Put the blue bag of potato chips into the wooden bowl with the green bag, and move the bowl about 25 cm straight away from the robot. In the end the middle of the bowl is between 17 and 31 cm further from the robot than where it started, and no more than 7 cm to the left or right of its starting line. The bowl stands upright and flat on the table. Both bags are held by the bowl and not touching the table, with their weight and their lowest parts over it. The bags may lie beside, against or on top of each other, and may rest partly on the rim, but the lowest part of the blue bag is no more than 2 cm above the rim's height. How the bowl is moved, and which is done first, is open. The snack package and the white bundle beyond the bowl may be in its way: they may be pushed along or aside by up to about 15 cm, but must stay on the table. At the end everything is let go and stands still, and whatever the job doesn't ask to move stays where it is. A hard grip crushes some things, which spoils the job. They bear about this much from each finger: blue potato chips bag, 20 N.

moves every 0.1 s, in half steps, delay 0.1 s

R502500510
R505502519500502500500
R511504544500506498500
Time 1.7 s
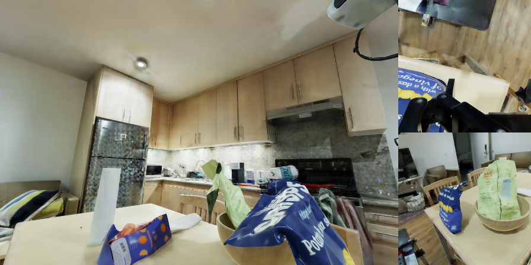C488 R559487273502598482450486414088e668395247

R516508569498510498500
R522510591499512496500
R525512601499514496500
R525512599499512496500
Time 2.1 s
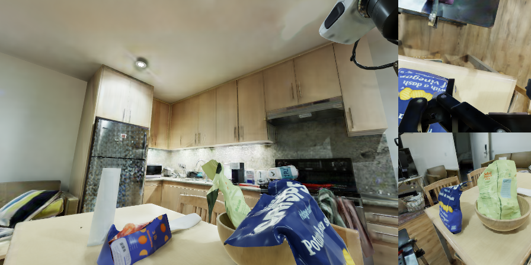C488 R561488283502598481445485418088e667395248

R523510601501512496500
R521508600501510496500
R520506604501512496500
R512504581501508496500
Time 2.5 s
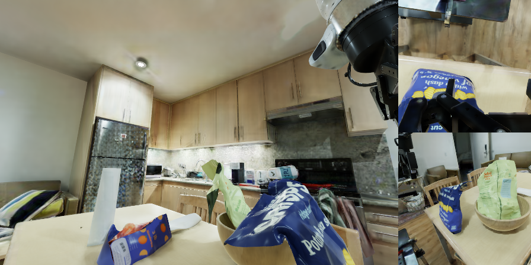C488 R566490298502598480438485423088e663393250

R511504583501508496500
R513506587501508496500
R517506598501510496500
R514504581501506496500
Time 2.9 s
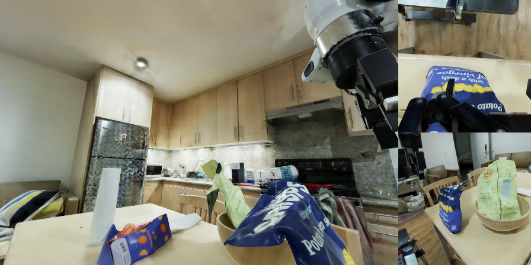C488 R568491307502598480433486427088e660392252

R515504585501508496500
R514506589501508496500
R519506600501510496500
R516506581501508496500
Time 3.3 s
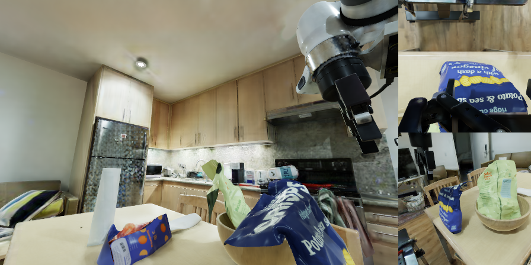C488 R571492320502598479428486431088e655391257

R515508585499508496500
R514508589499508496500
R519508600499510496500
R515508583501506496500
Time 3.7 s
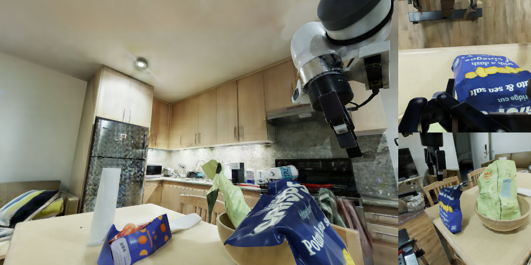C488 R573493329501598478425486436088e651391261

R515512585501508496500
R515516587501508494500
R517520598499510494500
R514516579499506496500
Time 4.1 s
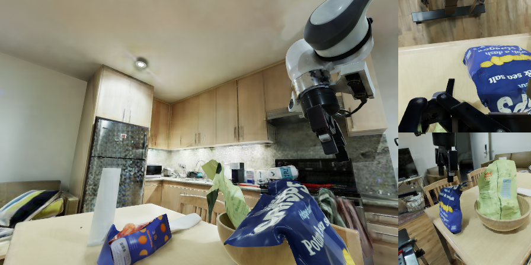C488 R575495340502597477421487440088e646391267

R513524583499508496500
R513528587501508494500
R511532597501510494500
R510526578501506496500
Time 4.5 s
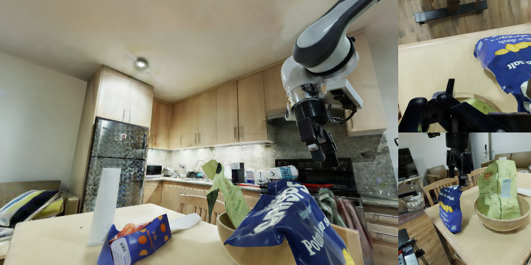C488 R577500352502597476417488446088e639392275

R510532580499508496500
R509536584499508496500
R510540593499510496500
R506532576498508498500
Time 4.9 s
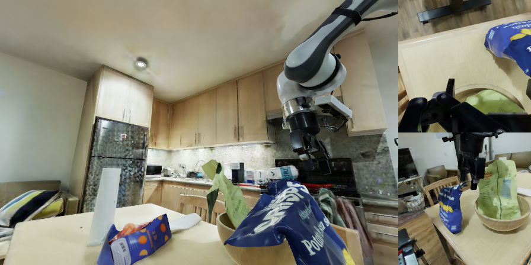C488 R579505363503597476414490450088e634394283

R504536578498508498500
R502538581498510498500
R502542589498512500500
R501534573498510500500
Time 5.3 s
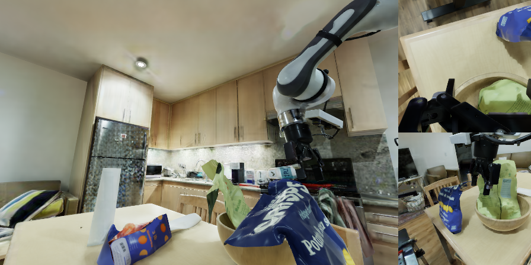C488 R580510373503597476411492455088e629398291

R502538577498510500500
R502540581498510500500
R502542591498512500500
R500534575498510500500
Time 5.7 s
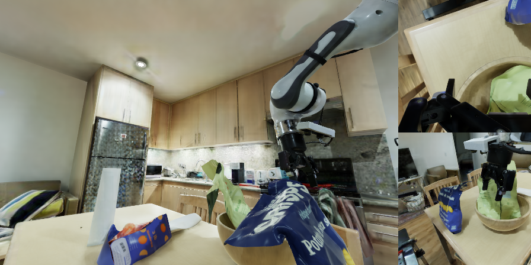C488 R581515382503597475409493460088e625402298

R500540575496510499500
R500546577496510499500
R500546577496510499500
R500556577496510499500
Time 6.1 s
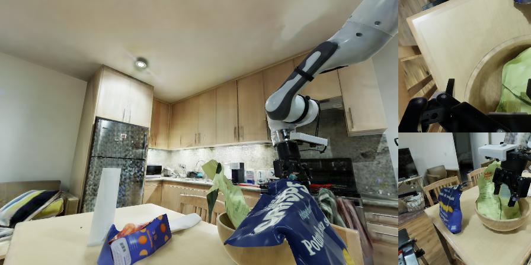C488 R582521392502597475407493464088e621408306

R499564573494510499500
R499556559494508499500
R497556548496504499500
R494552538
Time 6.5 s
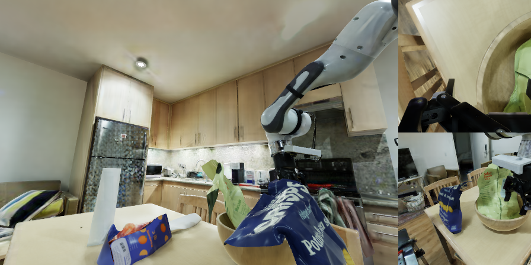C488 R583530401502597475405494468088e617416314

R491546531
R492534525
R493530521
R493526519
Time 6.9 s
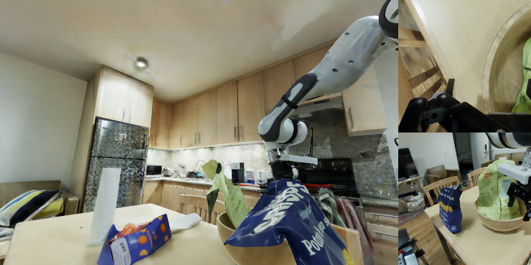C488 R582536403503596474405495469088e615421318

R493524517
R493522517
R496522516
R496522516
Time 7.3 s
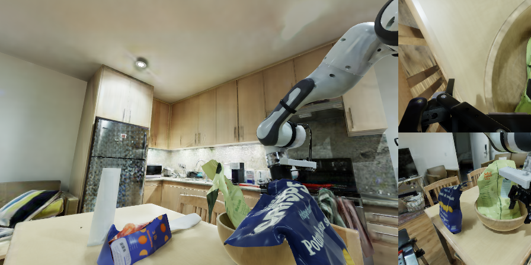C488 R582540405504596474405495469088e614423320

R496522516
R494518513
R494512511
R495506509
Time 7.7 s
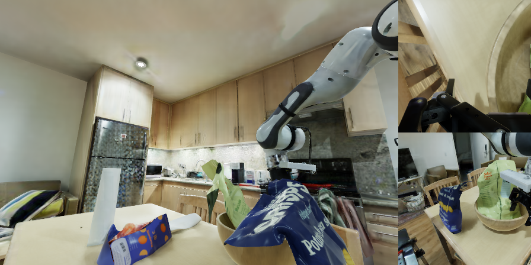C488 R582542406504596474405495469088e614425321

R495504507
R495502507
R497502506
R499502504
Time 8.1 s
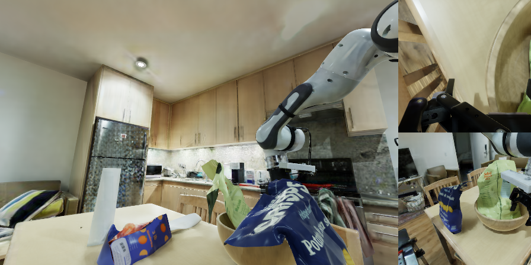C488 R581542406502596474405493469088e614425321

hold
hold
hold
hold
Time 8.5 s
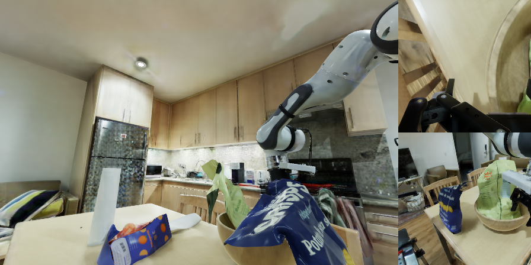C488 R581542407502596473405493468088e614426322

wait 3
R500510500500502498460
R500522500501502496460
R500528500501502496460
R498530500501502496460
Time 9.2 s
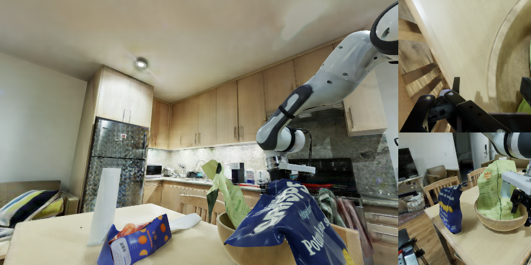C488 R581544407502596473405493468067e614427322

R498522502501502496460
R498514502501502496460
R498506502503502496460
R498502502503502496461
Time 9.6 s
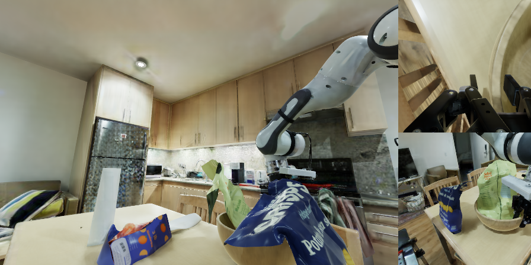C488 R581547407503596473405494468030e614428323

R498500498502506498470
R501500492501508496479
R507500483501518496486
R511500471501528496486
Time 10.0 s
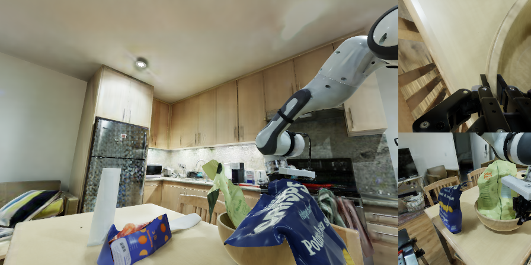C488 R580547406502596473405493469014e614428323

R513500455501542496486
R515500442503550496490
R515500429503556494490
R515500419501558494490
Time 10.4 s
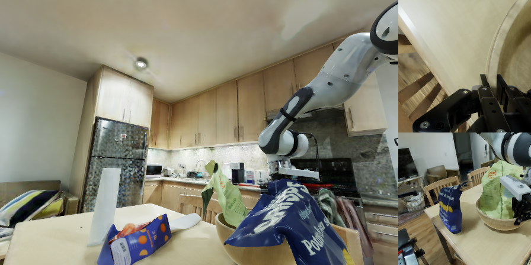C488 R581547402495596473401493491014e615423320

R510500412501560494490
R508500408501560494490
R502500407499560494490
R500500407499558494490
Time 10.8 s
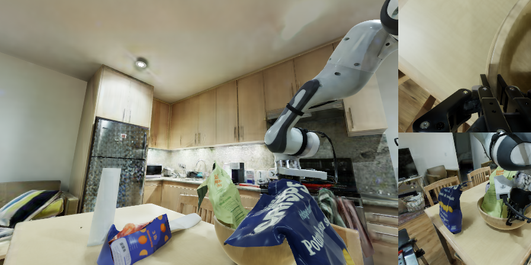C488 R580547394489596475401493515014e616418315

R504500424499544494490
R505500432499540494490
R506500438499538496490
R505500442499536496490
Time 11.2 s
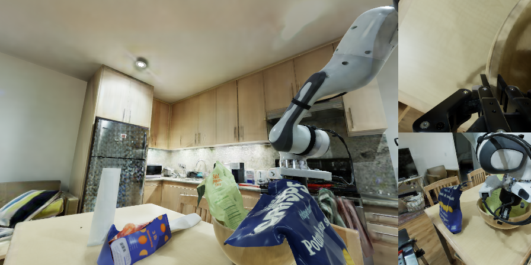C488 R577547387484596478406493534014e616413310

R508500449499530496490
R507498453499526494490
R507498455497524493490
R505500456497524493490
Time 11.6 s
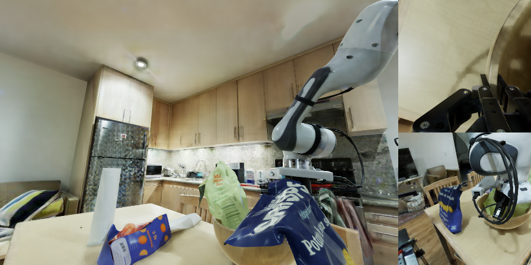C488 R576547384482596480411493544014e617411308

R506500459499524496490
R508500461499522496490
R510500463499520496490
R513498468497516493490
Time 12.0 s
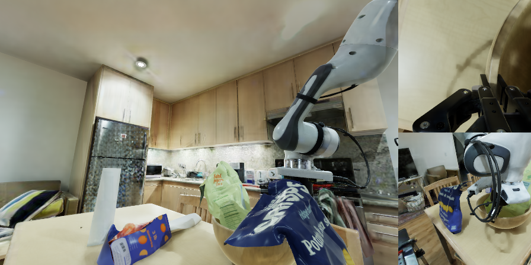C488 R574547381480596481414492551014e617410306

R514498472497512493490
R516500474497510495490
R516500476499508496490
R518500476499508496490
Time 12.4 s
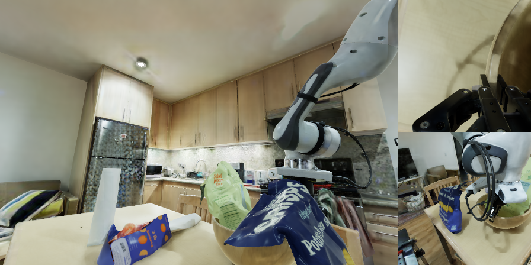C488 R574547380480596481415493553014e617409305

R518500476499508496490
R518498478497508495490
R515498484499504496490
R510498489
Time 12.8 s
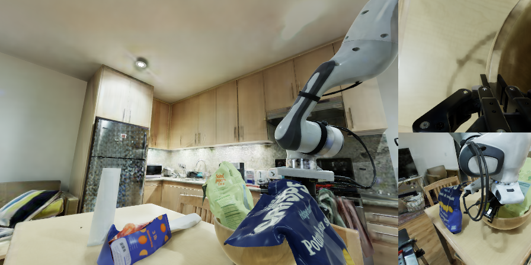C488 R575547378481596481417494556014e617408304

R505498495
hold
hold
hold
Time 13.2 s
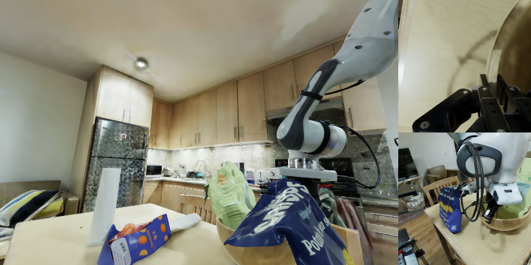C488 R576547377481596481418495557014e617408303

hold
hold
hold
hold
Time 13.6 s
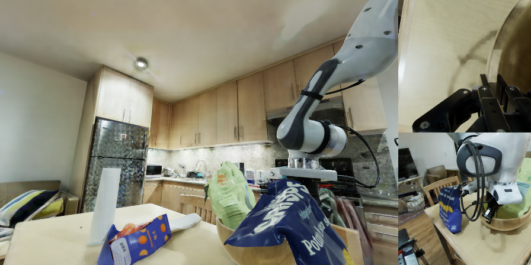C488 R576547377482597482417495556014e617408303

hold
hold
R498500502498500500540
R498498502498500500540
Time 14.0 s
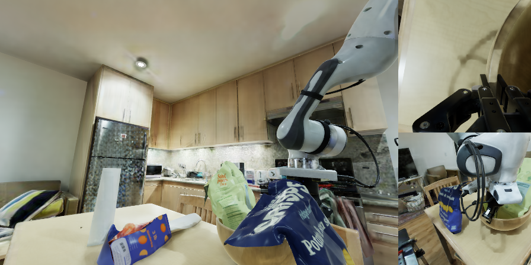C488 R576547377482597481417495556018e617408303

R498490502498500500540
R495482503500500502540
R493464505501498506540
R491444505502496510540
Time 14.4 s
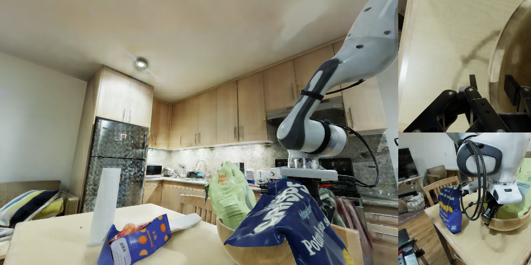C488 R577546377483597481417496555053e618407302

R490426500503488519539
R492414497506482527530
R493414491508474538521
R494416485509470546513
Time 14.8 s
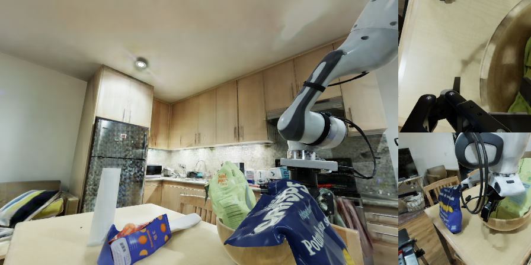C488 R575536378475595481413486548086e623403299

R493420483508468550500
R491420482510466550500
R487424482512466552500
R482424483514466553500
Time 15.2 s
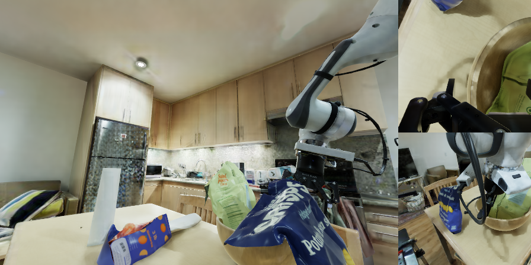C488 R575527375460589479412468534088e628400296

R476432482514466553500
R474436482514466551500
R468444483514468551500
R464450482514468551500
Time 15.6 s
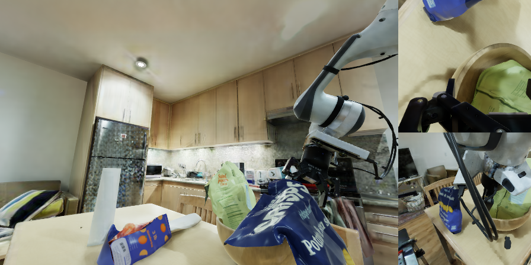C488 R573519372445579474417448517088e633398294

R464454484516468551500
R463454488516470551500
R463456492516470553500
R460456494516470553500
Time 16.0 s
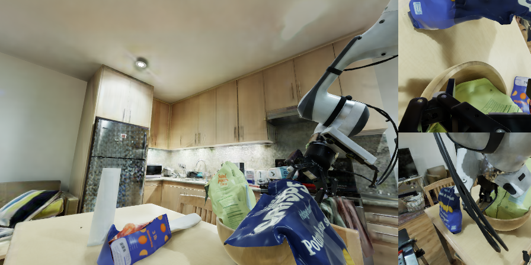C488 R568513366432565465431427499088e634398295

R460460500516470553500
R459462504516470551500
R456468507516472551500
R454472509515474549500
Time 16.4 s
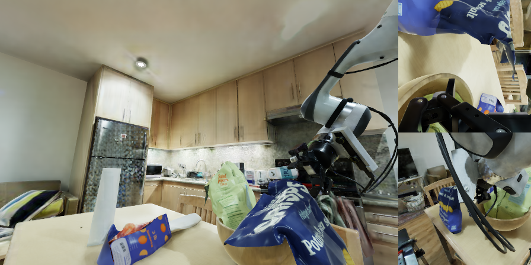C488 R565507361427552457448416487088e634399297

R444484506513478545500
R439494503513484536500
R446500508510490528500
R450504508509496522500
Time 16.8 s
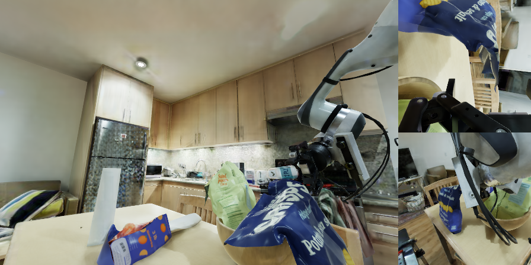C488 R559506357425542449463409479088e633401301

R455504513507500517500
R459504514506502513500
R461504514506504511500
R463504517506504511500
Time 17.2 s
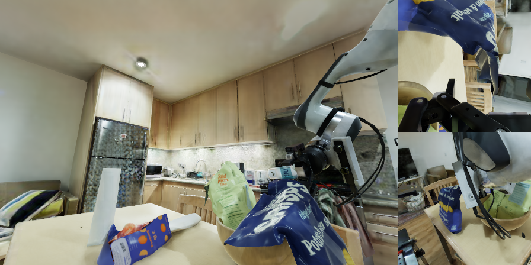C488 R555507355425540447466408479088e631402302

R469504519508504511500
R469508519509506509500
R469508519509506509500
R467510519509506507500
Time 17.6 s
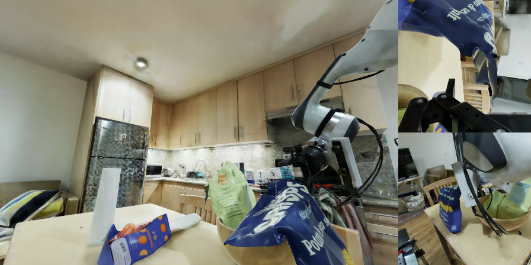C488 R552507353425539447468408479088e630403302

R471510520509508507500
R476510523509508507500
R480508525509508507500
R484508526507508507500
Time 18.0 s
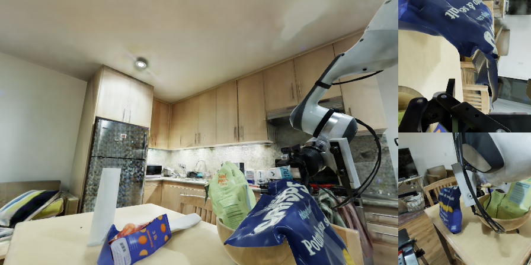C488 R551508353425539447468408478088e630403303

R484506526507508507500
R484506526509508507500
R487506520507506505500
R490504513505504505500
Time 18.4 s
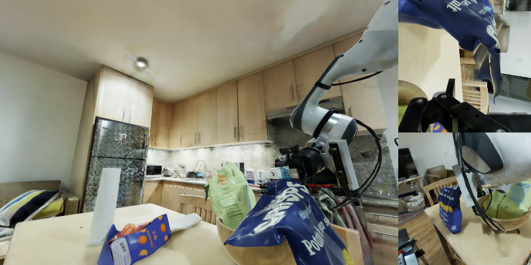C488 R550509355423538450469408477088e630403303

R495502507
R497500504
hold
hold
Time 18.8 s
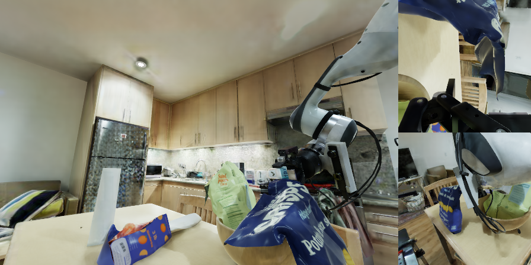C488 R549509356422538451470408476088e629404303

hold
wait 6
R500494498494500499460
R499492496490500500460
R499490492480500501460
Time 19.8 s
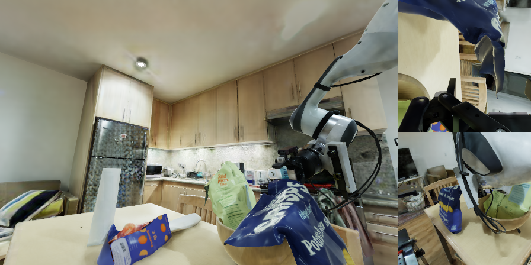C488 R549509356421538451470408476076e629404304

R498488490469500503460
R499490492459502506460
R499494496454502507460
R498498500452502507460
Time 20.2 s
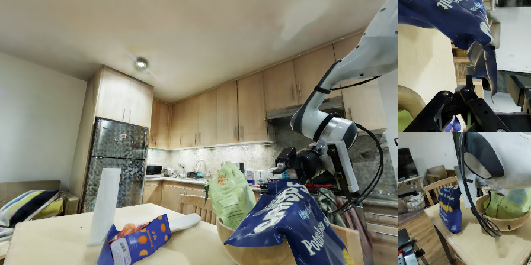C488 R549507354420528447473404490039e629406307

R498500502450502506465
R498498502455500505474
R498496502459500504483
R498496502469498501492
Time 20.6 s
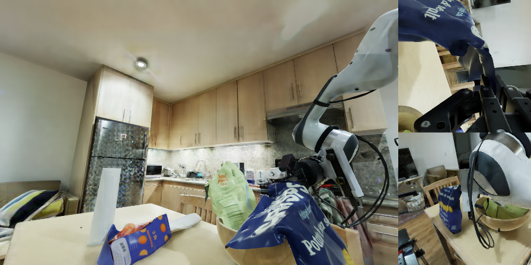C488 R549508354418514444476403511004e629411313

R498492502478498501500
R498488500482498501500
R499484496484498501500
R502478490478498501496
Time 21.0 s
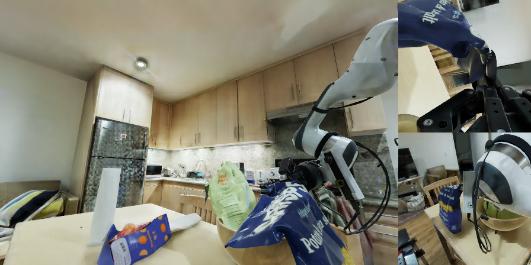C488 R549508354418510444477404516004e628413316

R502472484471500502514
R503466478465500503500
R505462470459500504500
R506462460459502504491
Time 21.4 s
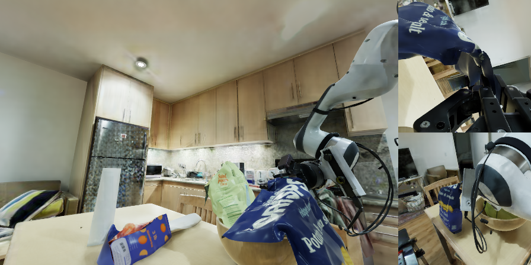C488 R548504353418502443479406528018e629413316

R505462452459502504485
R505462440461502504487
R505458432463502504500
R504454424465500503500
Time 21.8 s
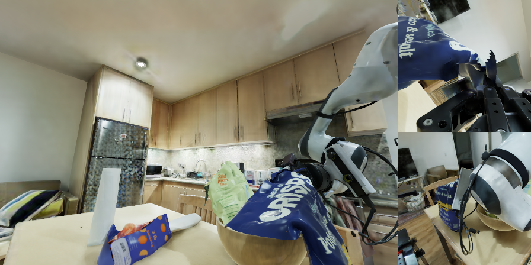C488 R548500345418488445483412544004e629413316

R504448420467500501500
R505430428472500500500
R508416436476502498496
R509390453482502497514
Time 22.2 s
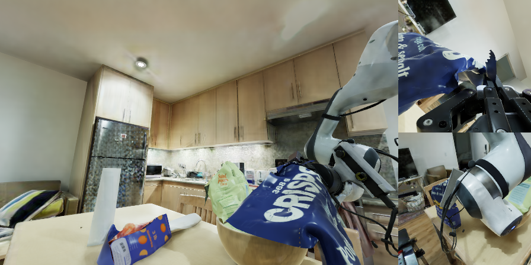C488 R547494337418481446484417554004e631409311

R512370463488502498500
R512354474490500496500
R512348478492500497490
R513346482492500497485
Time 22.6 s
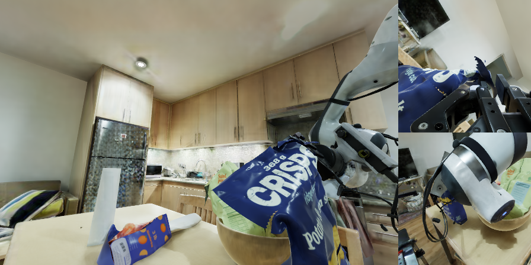C488 R547480336418480447484418555016e634402303

R517348484492500497487
R518362491492498497500
R520376499492498497500
R520404513492498499500
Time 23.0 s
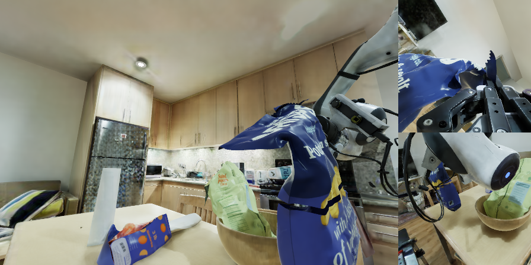C488 R548459337418481447483418555004e638396291

R520426527492498499500
R521450546492496501496
R521468562492494501514
R522478578492490501500
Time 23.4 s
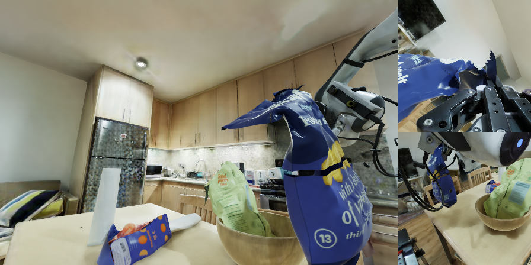C488 R550453342417481448484418555005e639396290

R520488590490488500500
R518496570492488499490
R517500572492486499485
R519500574492484497487
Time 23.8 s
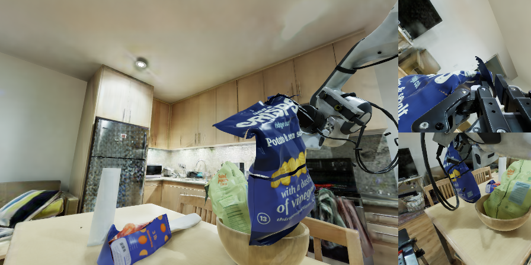C488 R552452354417480448485418556007e638399297

R518496566492484497500
R521498574494484497500
R524500579494484497500
R521500572495484495500
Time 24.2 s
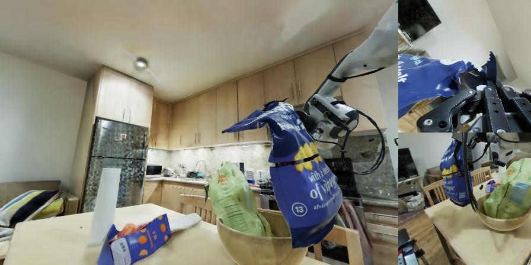C488 R554451366419479446484419556004e637405308

R522502578495484495496
R522502582495482495514
R518502568497484495500
R519502572497484495496
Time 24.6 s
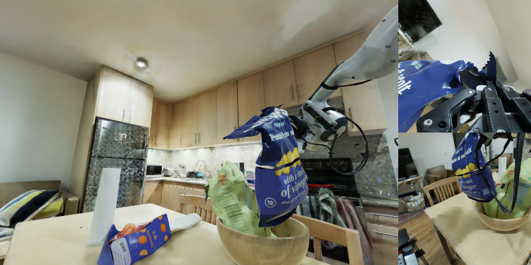C488 R556451377420479444482419555013e636411315

R517502572495484495490
R515500557494486497487
R514500553494486497500
R511500546494486497500
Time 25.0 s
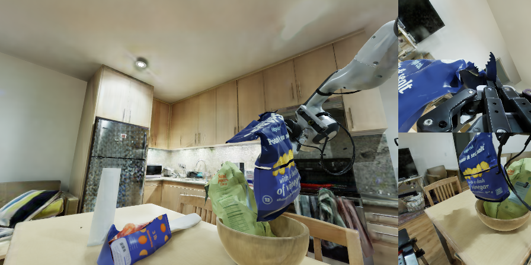C488 R558452386421480441480418554004e636418323

R510498542494488497500
R506496537494488497500
R505496531492488499496
R504496525492488499514
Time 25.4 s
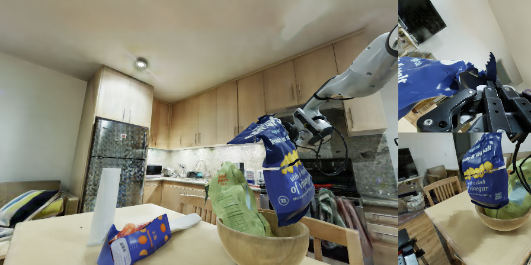C488 R559452393423480440479418554004e636425328

R505496519492490499500
R505496517494490497500
R506496515494490497490
R505494509494490497486
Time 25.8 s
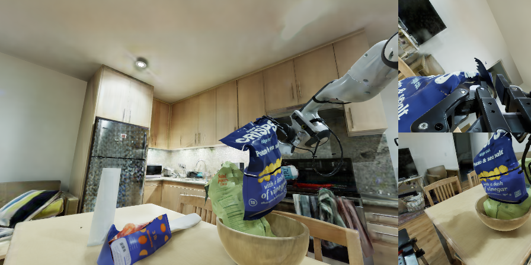C488 R559452397423480439479418554012e637429331

R505494505494490497487
R504496503492490499500
R502496500492492499500
R502498498492492499500
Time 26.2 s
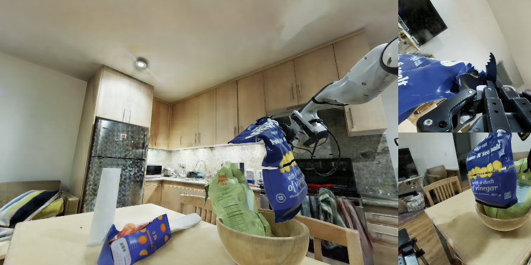C488 R560452398424480439478418553004e637430332

R503496496492492497500
R503496494492492497496
R501494494492492497514
R501494494492492497500
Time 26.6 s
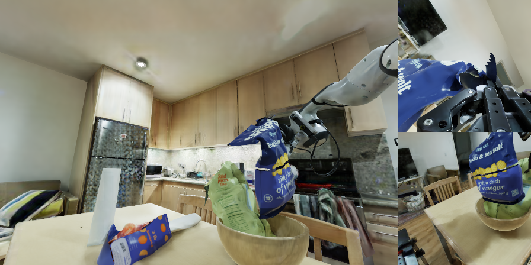C488 R560452398424480438477419554009e637431333

R501498494494494497496
R501500496496496499490
R498502498498498500487
hold
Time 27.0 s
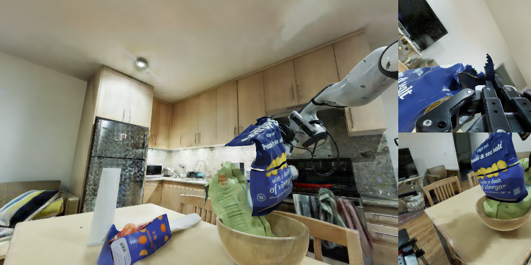C488 R560451397425479437476420555004e637432333

hold
hold
hold
hold
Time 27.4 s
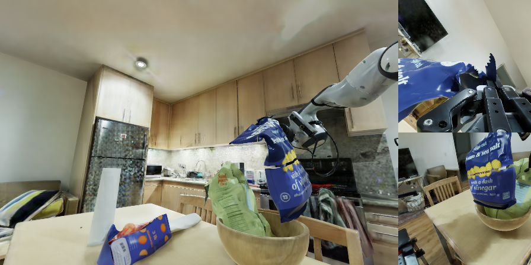C488 R560452397426479437476420555004e637433333

hold
hold
hold
hold
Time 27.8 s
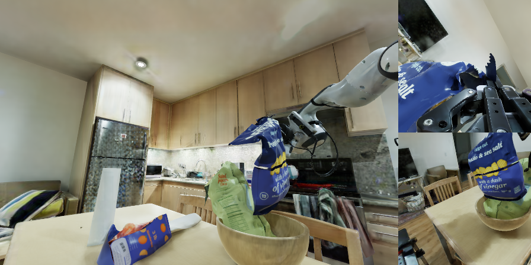C488 R560452397426479436476420555004e637433333

hold
hold
hold
hold
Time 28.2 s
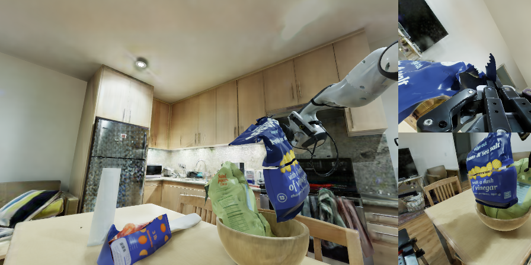C488 R560452397426479437476420555004e636433333

hold
hold
hold
hold
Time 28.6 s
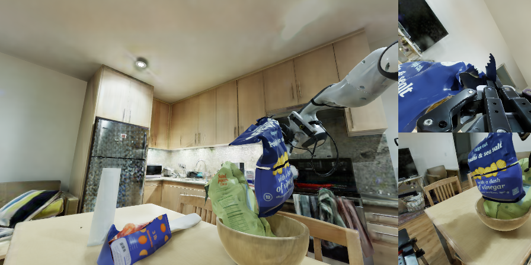C488 R560452397426479437475420555004e636433333

hold
hold
hold
hold
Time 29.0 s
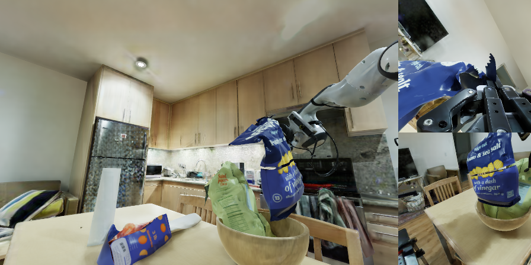C488 R560452397426479437475420555004e636433333

hold
hold
R500504500
R500510498
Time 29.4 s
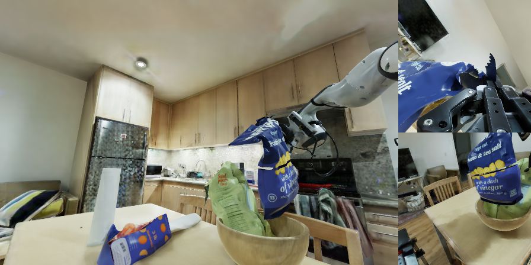C488 R560452398425479437476420555004e636433333

R500528498
R500546498
R501562496
R501576496
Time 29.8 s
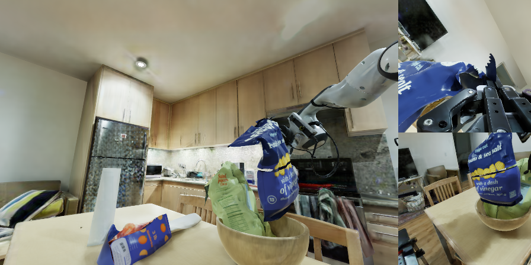C488 R559455398425479438476421556004e636433334

R496576489505498497496
R491570482507498495514
R482556473509496491500
R473542463510496489500
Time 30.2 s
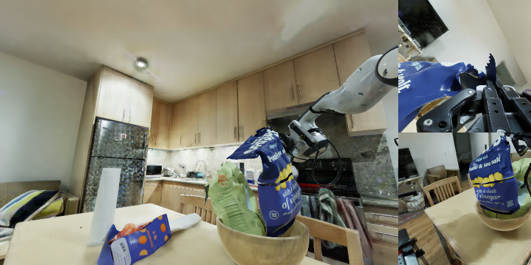C488 R557465396424481437475420555016e634435334

R468534459512496488490
R467528454514498486485
R469524451515498482487
R471520451515500482500
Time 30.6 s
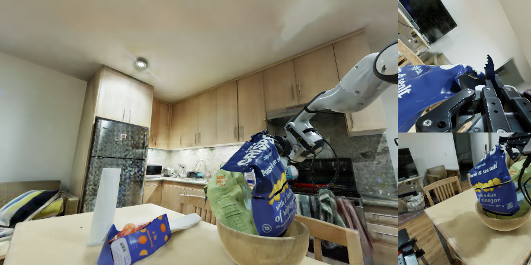C488 R552469393424487436471419551004e632433333

R475520452515500482500
R481520454515500482500
R488518460512498486500
R491518464510498487496
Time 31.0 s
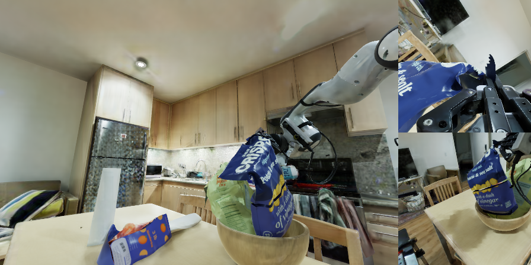C488 R547471388423498436464418546004e629428329

R495518469510498489514
R496518471510498489500
R496518473508498489496
R498516475507498491490
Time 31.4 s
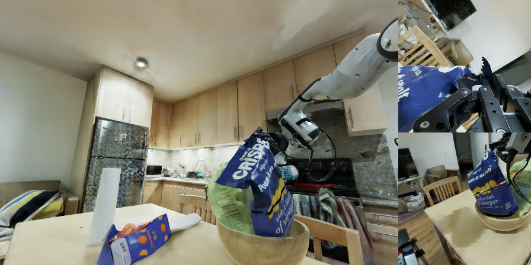C488 R545472386423503436461419543016e628425326

R498514475507498493487
R498514475507498493500
R501512478505496493500
R503510480505496495500
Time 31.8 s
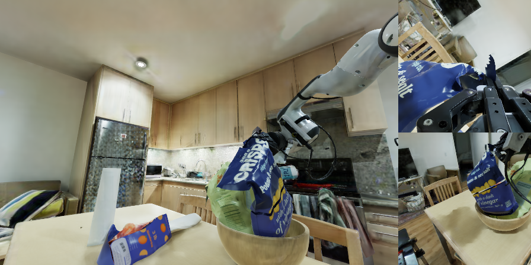C488 R544473385423506437459419542004e627423325

R505508483505496497500
R506508485
R506510485
R506508485
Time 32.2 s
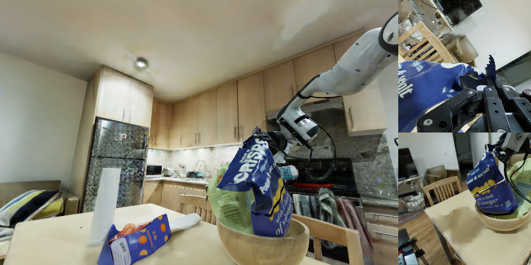C488 R544474385423507436459418541004e627423325

R506506487
R504504490
R501502494
hold
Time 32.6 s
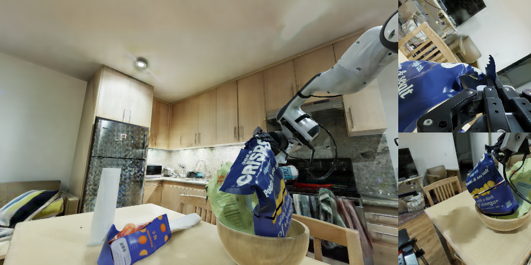C488 R544475383424509435457418539004e627422324

hold
hold
hold
R500500502500500500540
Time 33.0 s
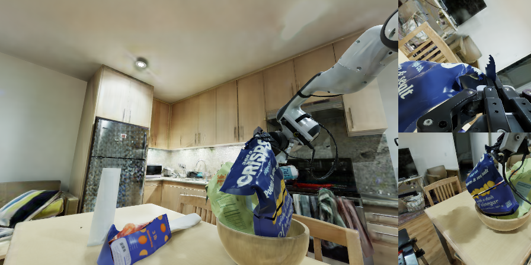C488 R544475383424509435457418539004e627421324

R500500502500500500540
R501498504500500500540
R503498505500500500540
R509496509502500498540
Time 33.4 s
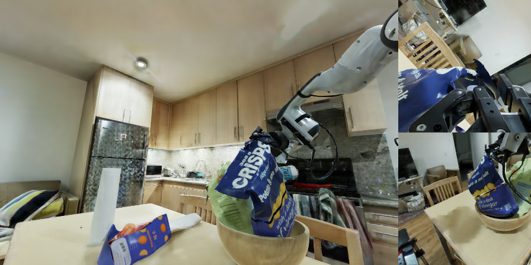C488 R544475383424509435457418539032e627421324

R514496514504500499540
R527490524509500497540
R537486534515500496538
R556488543523498494529
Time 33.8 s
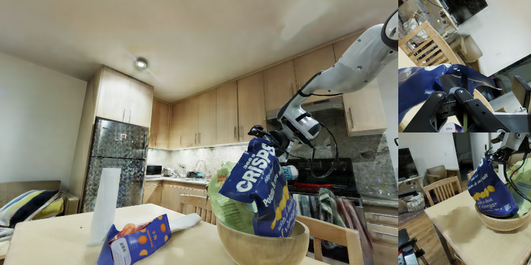C488 R547473385424512436456417536072e629421323

R568490547530496492521
R583502541536496491512
R590512532540494492500
R592528518542494490500
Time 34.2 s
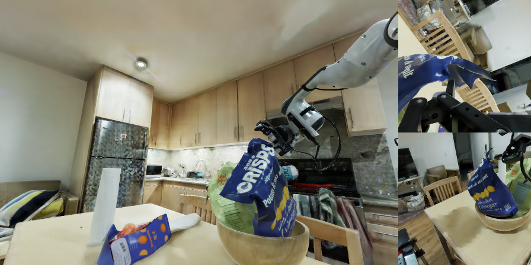C488 R557473389425525438453415522088e631419322

R590540508542496490500
R571538501533496493500
R568542490533498493500
R571546485535498493500
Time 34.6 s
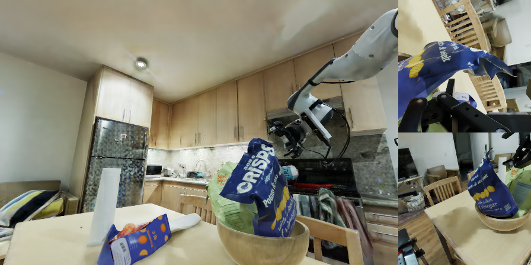C488 R570478391428541443448414504088e633414319

R567544484533498493500
R566546478533498493500
R566552476537496494500
R554546476531496493500
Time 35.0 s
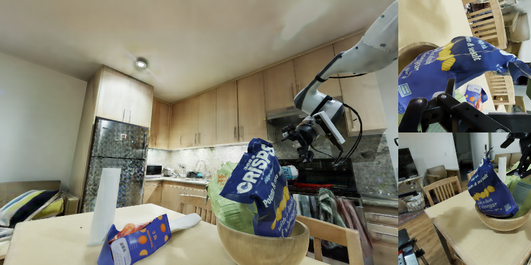C488 R580486390431553451445417488088e635409312

R545554471535496493500
R539564468540498492500
R529554470531498493500
R518560462531498493500
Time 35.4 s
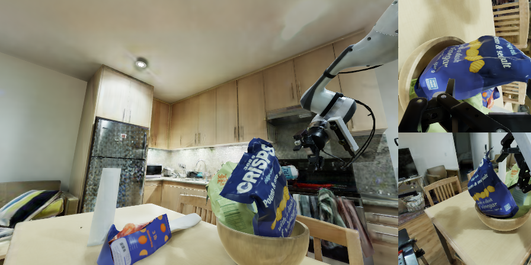C488 R587497387435565461442424471088e637403304

R510568461535498493500
R505564466533498495500
R502568460533496493500
R498570461535496493500
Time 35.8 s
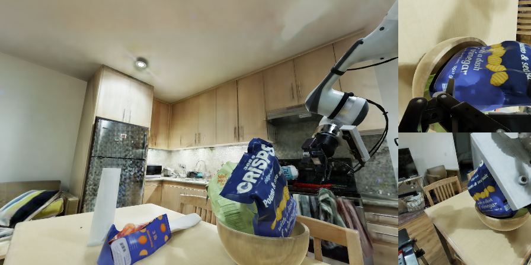C488 R588507383438573471440432459088e637399297

R497564465533498493500
R493566465533498495500
R489568466535500497500
R488562472533500497500
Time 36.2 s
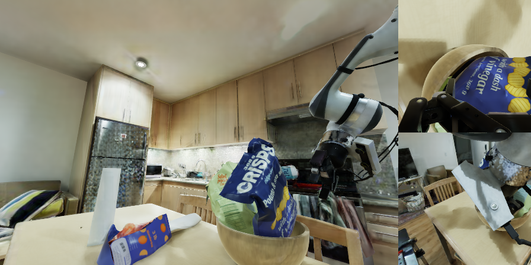C488 R587519377442580483438443446088e637397292

R489566470535500497500
R488568472535500497500
R489560478533500497500
R485564479529500496500
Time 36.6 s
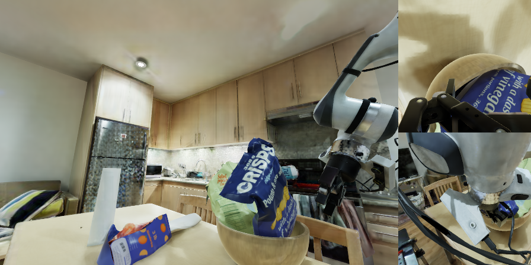C488 R586532371446584498437457435088e635396289

R478566486529500498500
R477558494522500499500
R471562502516500499500
R470562511512502498500
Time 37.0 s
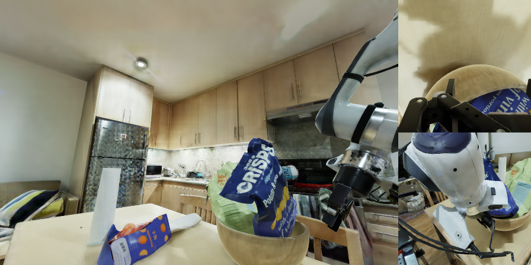C488 R584539366447584506437465430088e632397290

R467558517510502500500
R468548521508502501500
R467540529
R468534536
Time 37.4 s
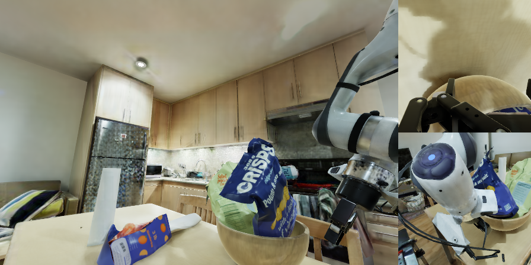C488 R581546364448585509437469429088e628399293

R468530536
R468528536
R468526534
R473520532
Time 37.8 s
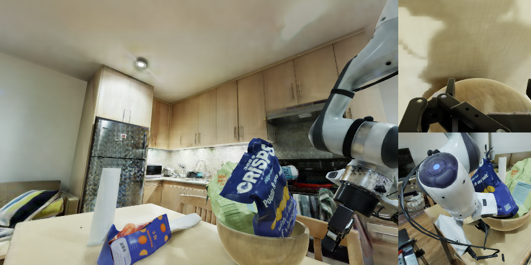C488 R579549365447585509437469429088e626401296

R473520532
R473520530
R473520530
R475518531
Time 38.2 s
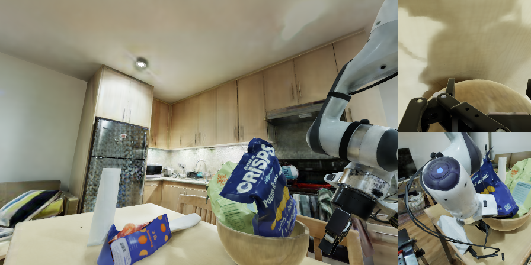C488 R578551365447585509437469428088e625402297

R479514531
R481512529
R483510530
R483508530
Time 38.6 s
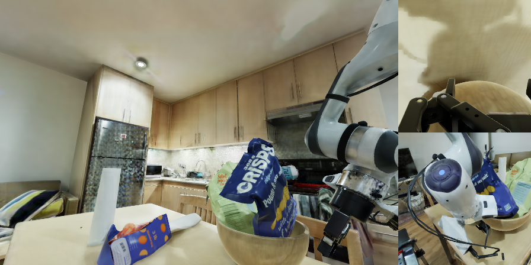C488 R577552365448585509437469429088e624403298

R483508530
R484508524
R489508517
R495506507
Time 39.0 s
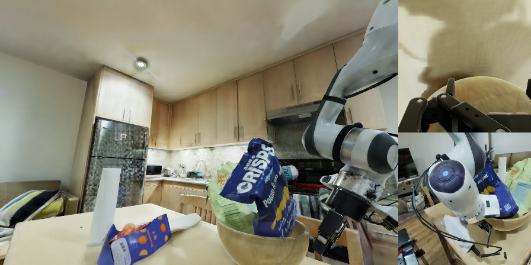C488 R575552368447584511437469429088e623403300

R498502502
hold
R500496498
R500494498
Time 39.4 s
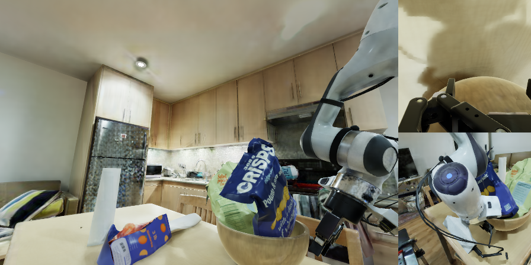C488 R575553369447584511436469429088e622404301

R502494498
R502494498
R502494498
R502494498
R502494498
R502494498
R498494500
R496496501
R489496508
R482498513
R470500526
R461502532
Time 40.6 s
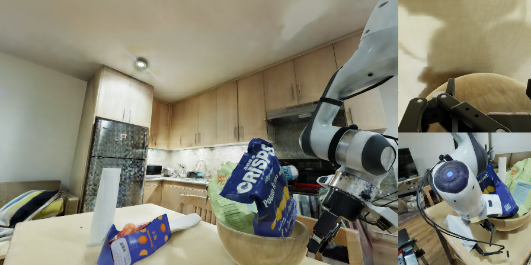C488 R573552370446583512437469429088e622404301

R449508545
R441516552495502495500
R430520562495502495500
R422520571
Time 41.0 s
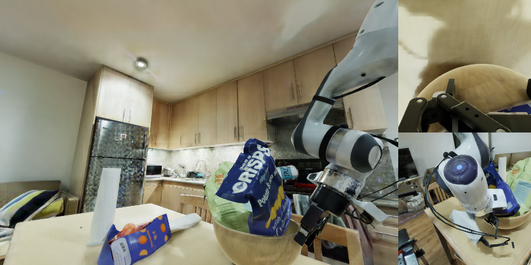C488 R565550377446583511437469428088e619407303

R418522574
R417524578
R417526578
R417526580
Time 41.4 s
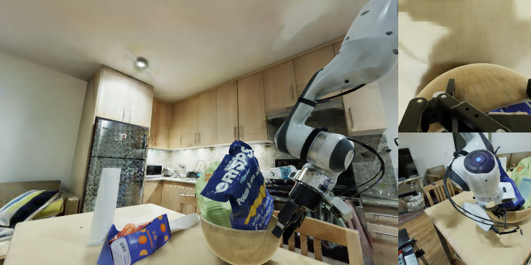C488 R556550385446583511437469428088e614411306

R419528580
R419528580
R419528580
R417528578
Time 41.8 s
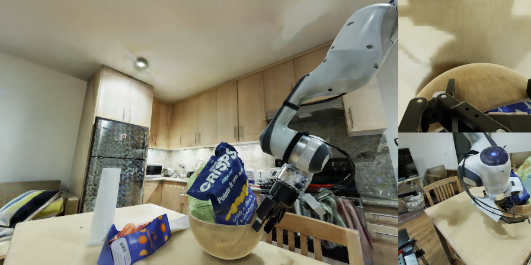C488 R545549395447584512437470428088e609417310

R417530576
R422530573
R438532557
R448532549
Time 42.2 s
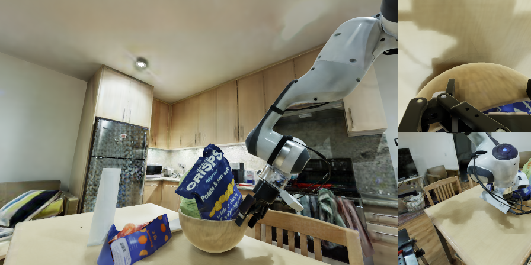C488 R535549404447584513437470429088e604424313

R455532542
R458530538
R465528531
R470528526
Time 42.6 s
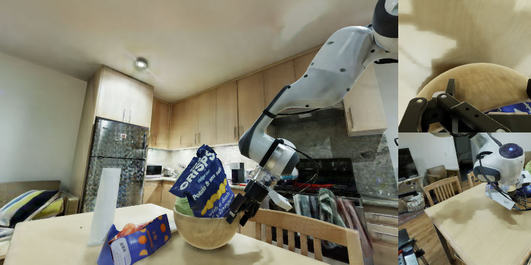C488 R529549410446584513437470429088e602429315

R474528522
R477528519
R477528519
R479530515
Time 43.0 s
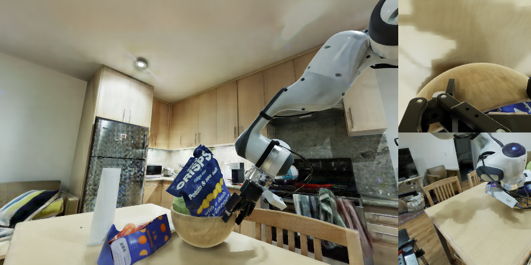C488 R527549412446583513437470429088e600431316

R479530515
R480530513
R484528510
R489528506
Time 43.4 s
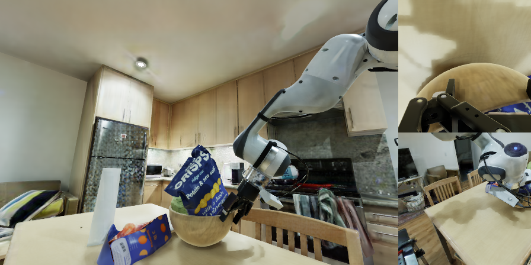C488 R525550413446583513437470429088e600433316

R491528503
R494528501494500497500
R494528501494500497500
R496526501
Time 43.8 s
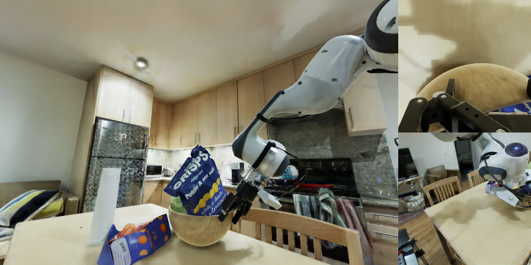C488 R524551414447584512437470429088e599434317

R498520502
R500512502
R502504502
R502496500
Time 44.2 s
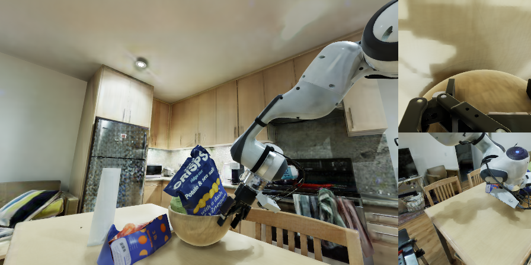C488 R524554414447584511436469429088e598436318

R502494500
R502494500
R502494500
R502494500
R502494498
R502494498
R502494498
R502494498
R507488493
R514482486
R531466470
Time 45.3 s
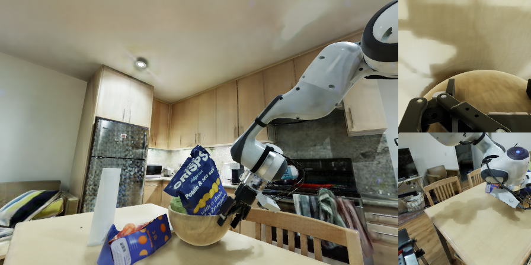C488 R524553414447584511436469429088e599434317

R548452455
R564438437
R577432423
R580432417
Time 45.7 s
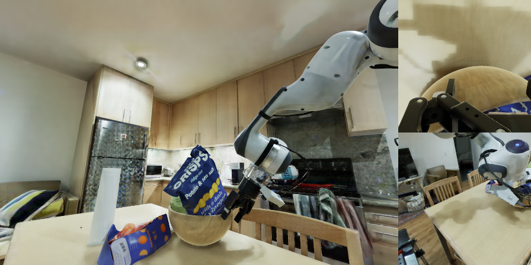C488 R530544410447584511435469430088e603426313

R580434415
R566450425
R554464438
R538482453
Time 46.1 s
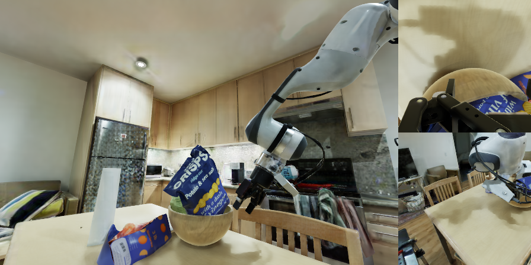C488 R538536403447584510435468431088e608417309

R525496468
R518504478
R512506486
R508506487
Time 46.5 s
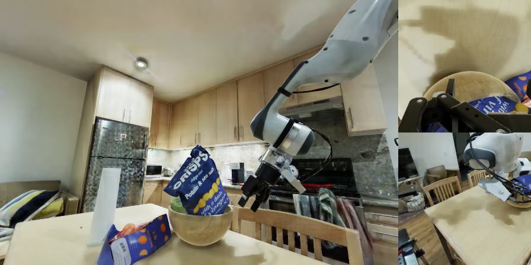C488 R540535400448585510436468431088e610414306

R506502489
R501498492
R499496496
R498496500
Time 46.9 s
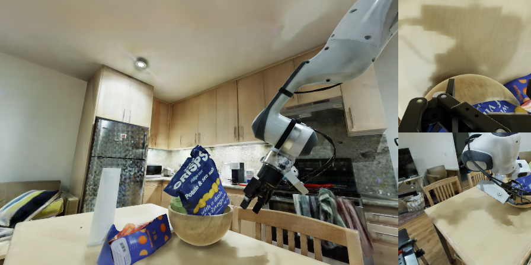C488 R541536399447584511436469429088e610413306

hold
hold
hold
hold
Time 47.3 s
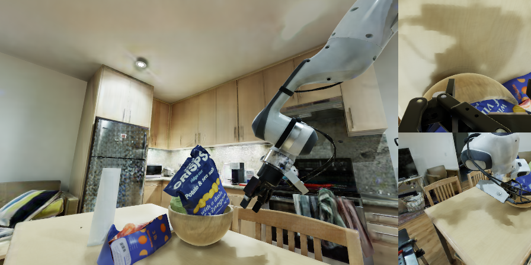C488 R541535399447584511436469429088e611413305

hold
hold
hold
hold
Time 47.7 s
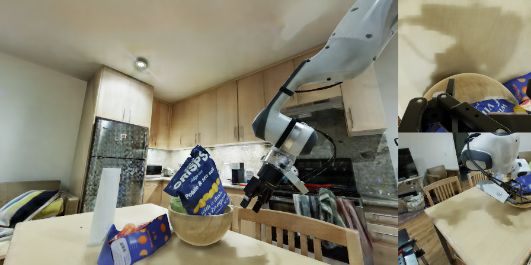C488 R541535399447584511436469429088e611413305

hold
hold
hold
hold
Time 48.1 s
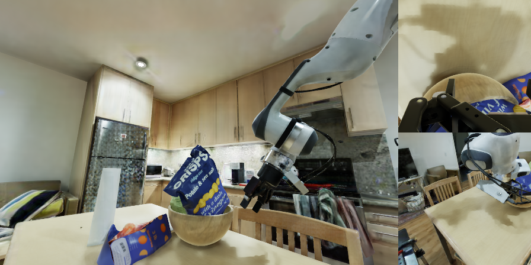C488 R541535399447584511436469429088e611413305

hold
hold
hold
hold
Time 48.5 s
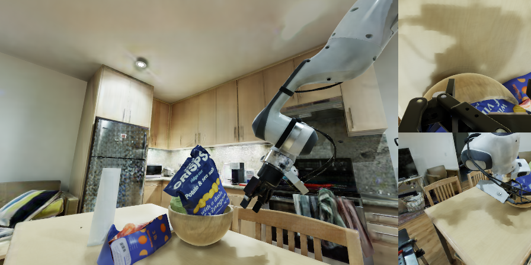C488 R541535399447584511436469429088e611413305

done
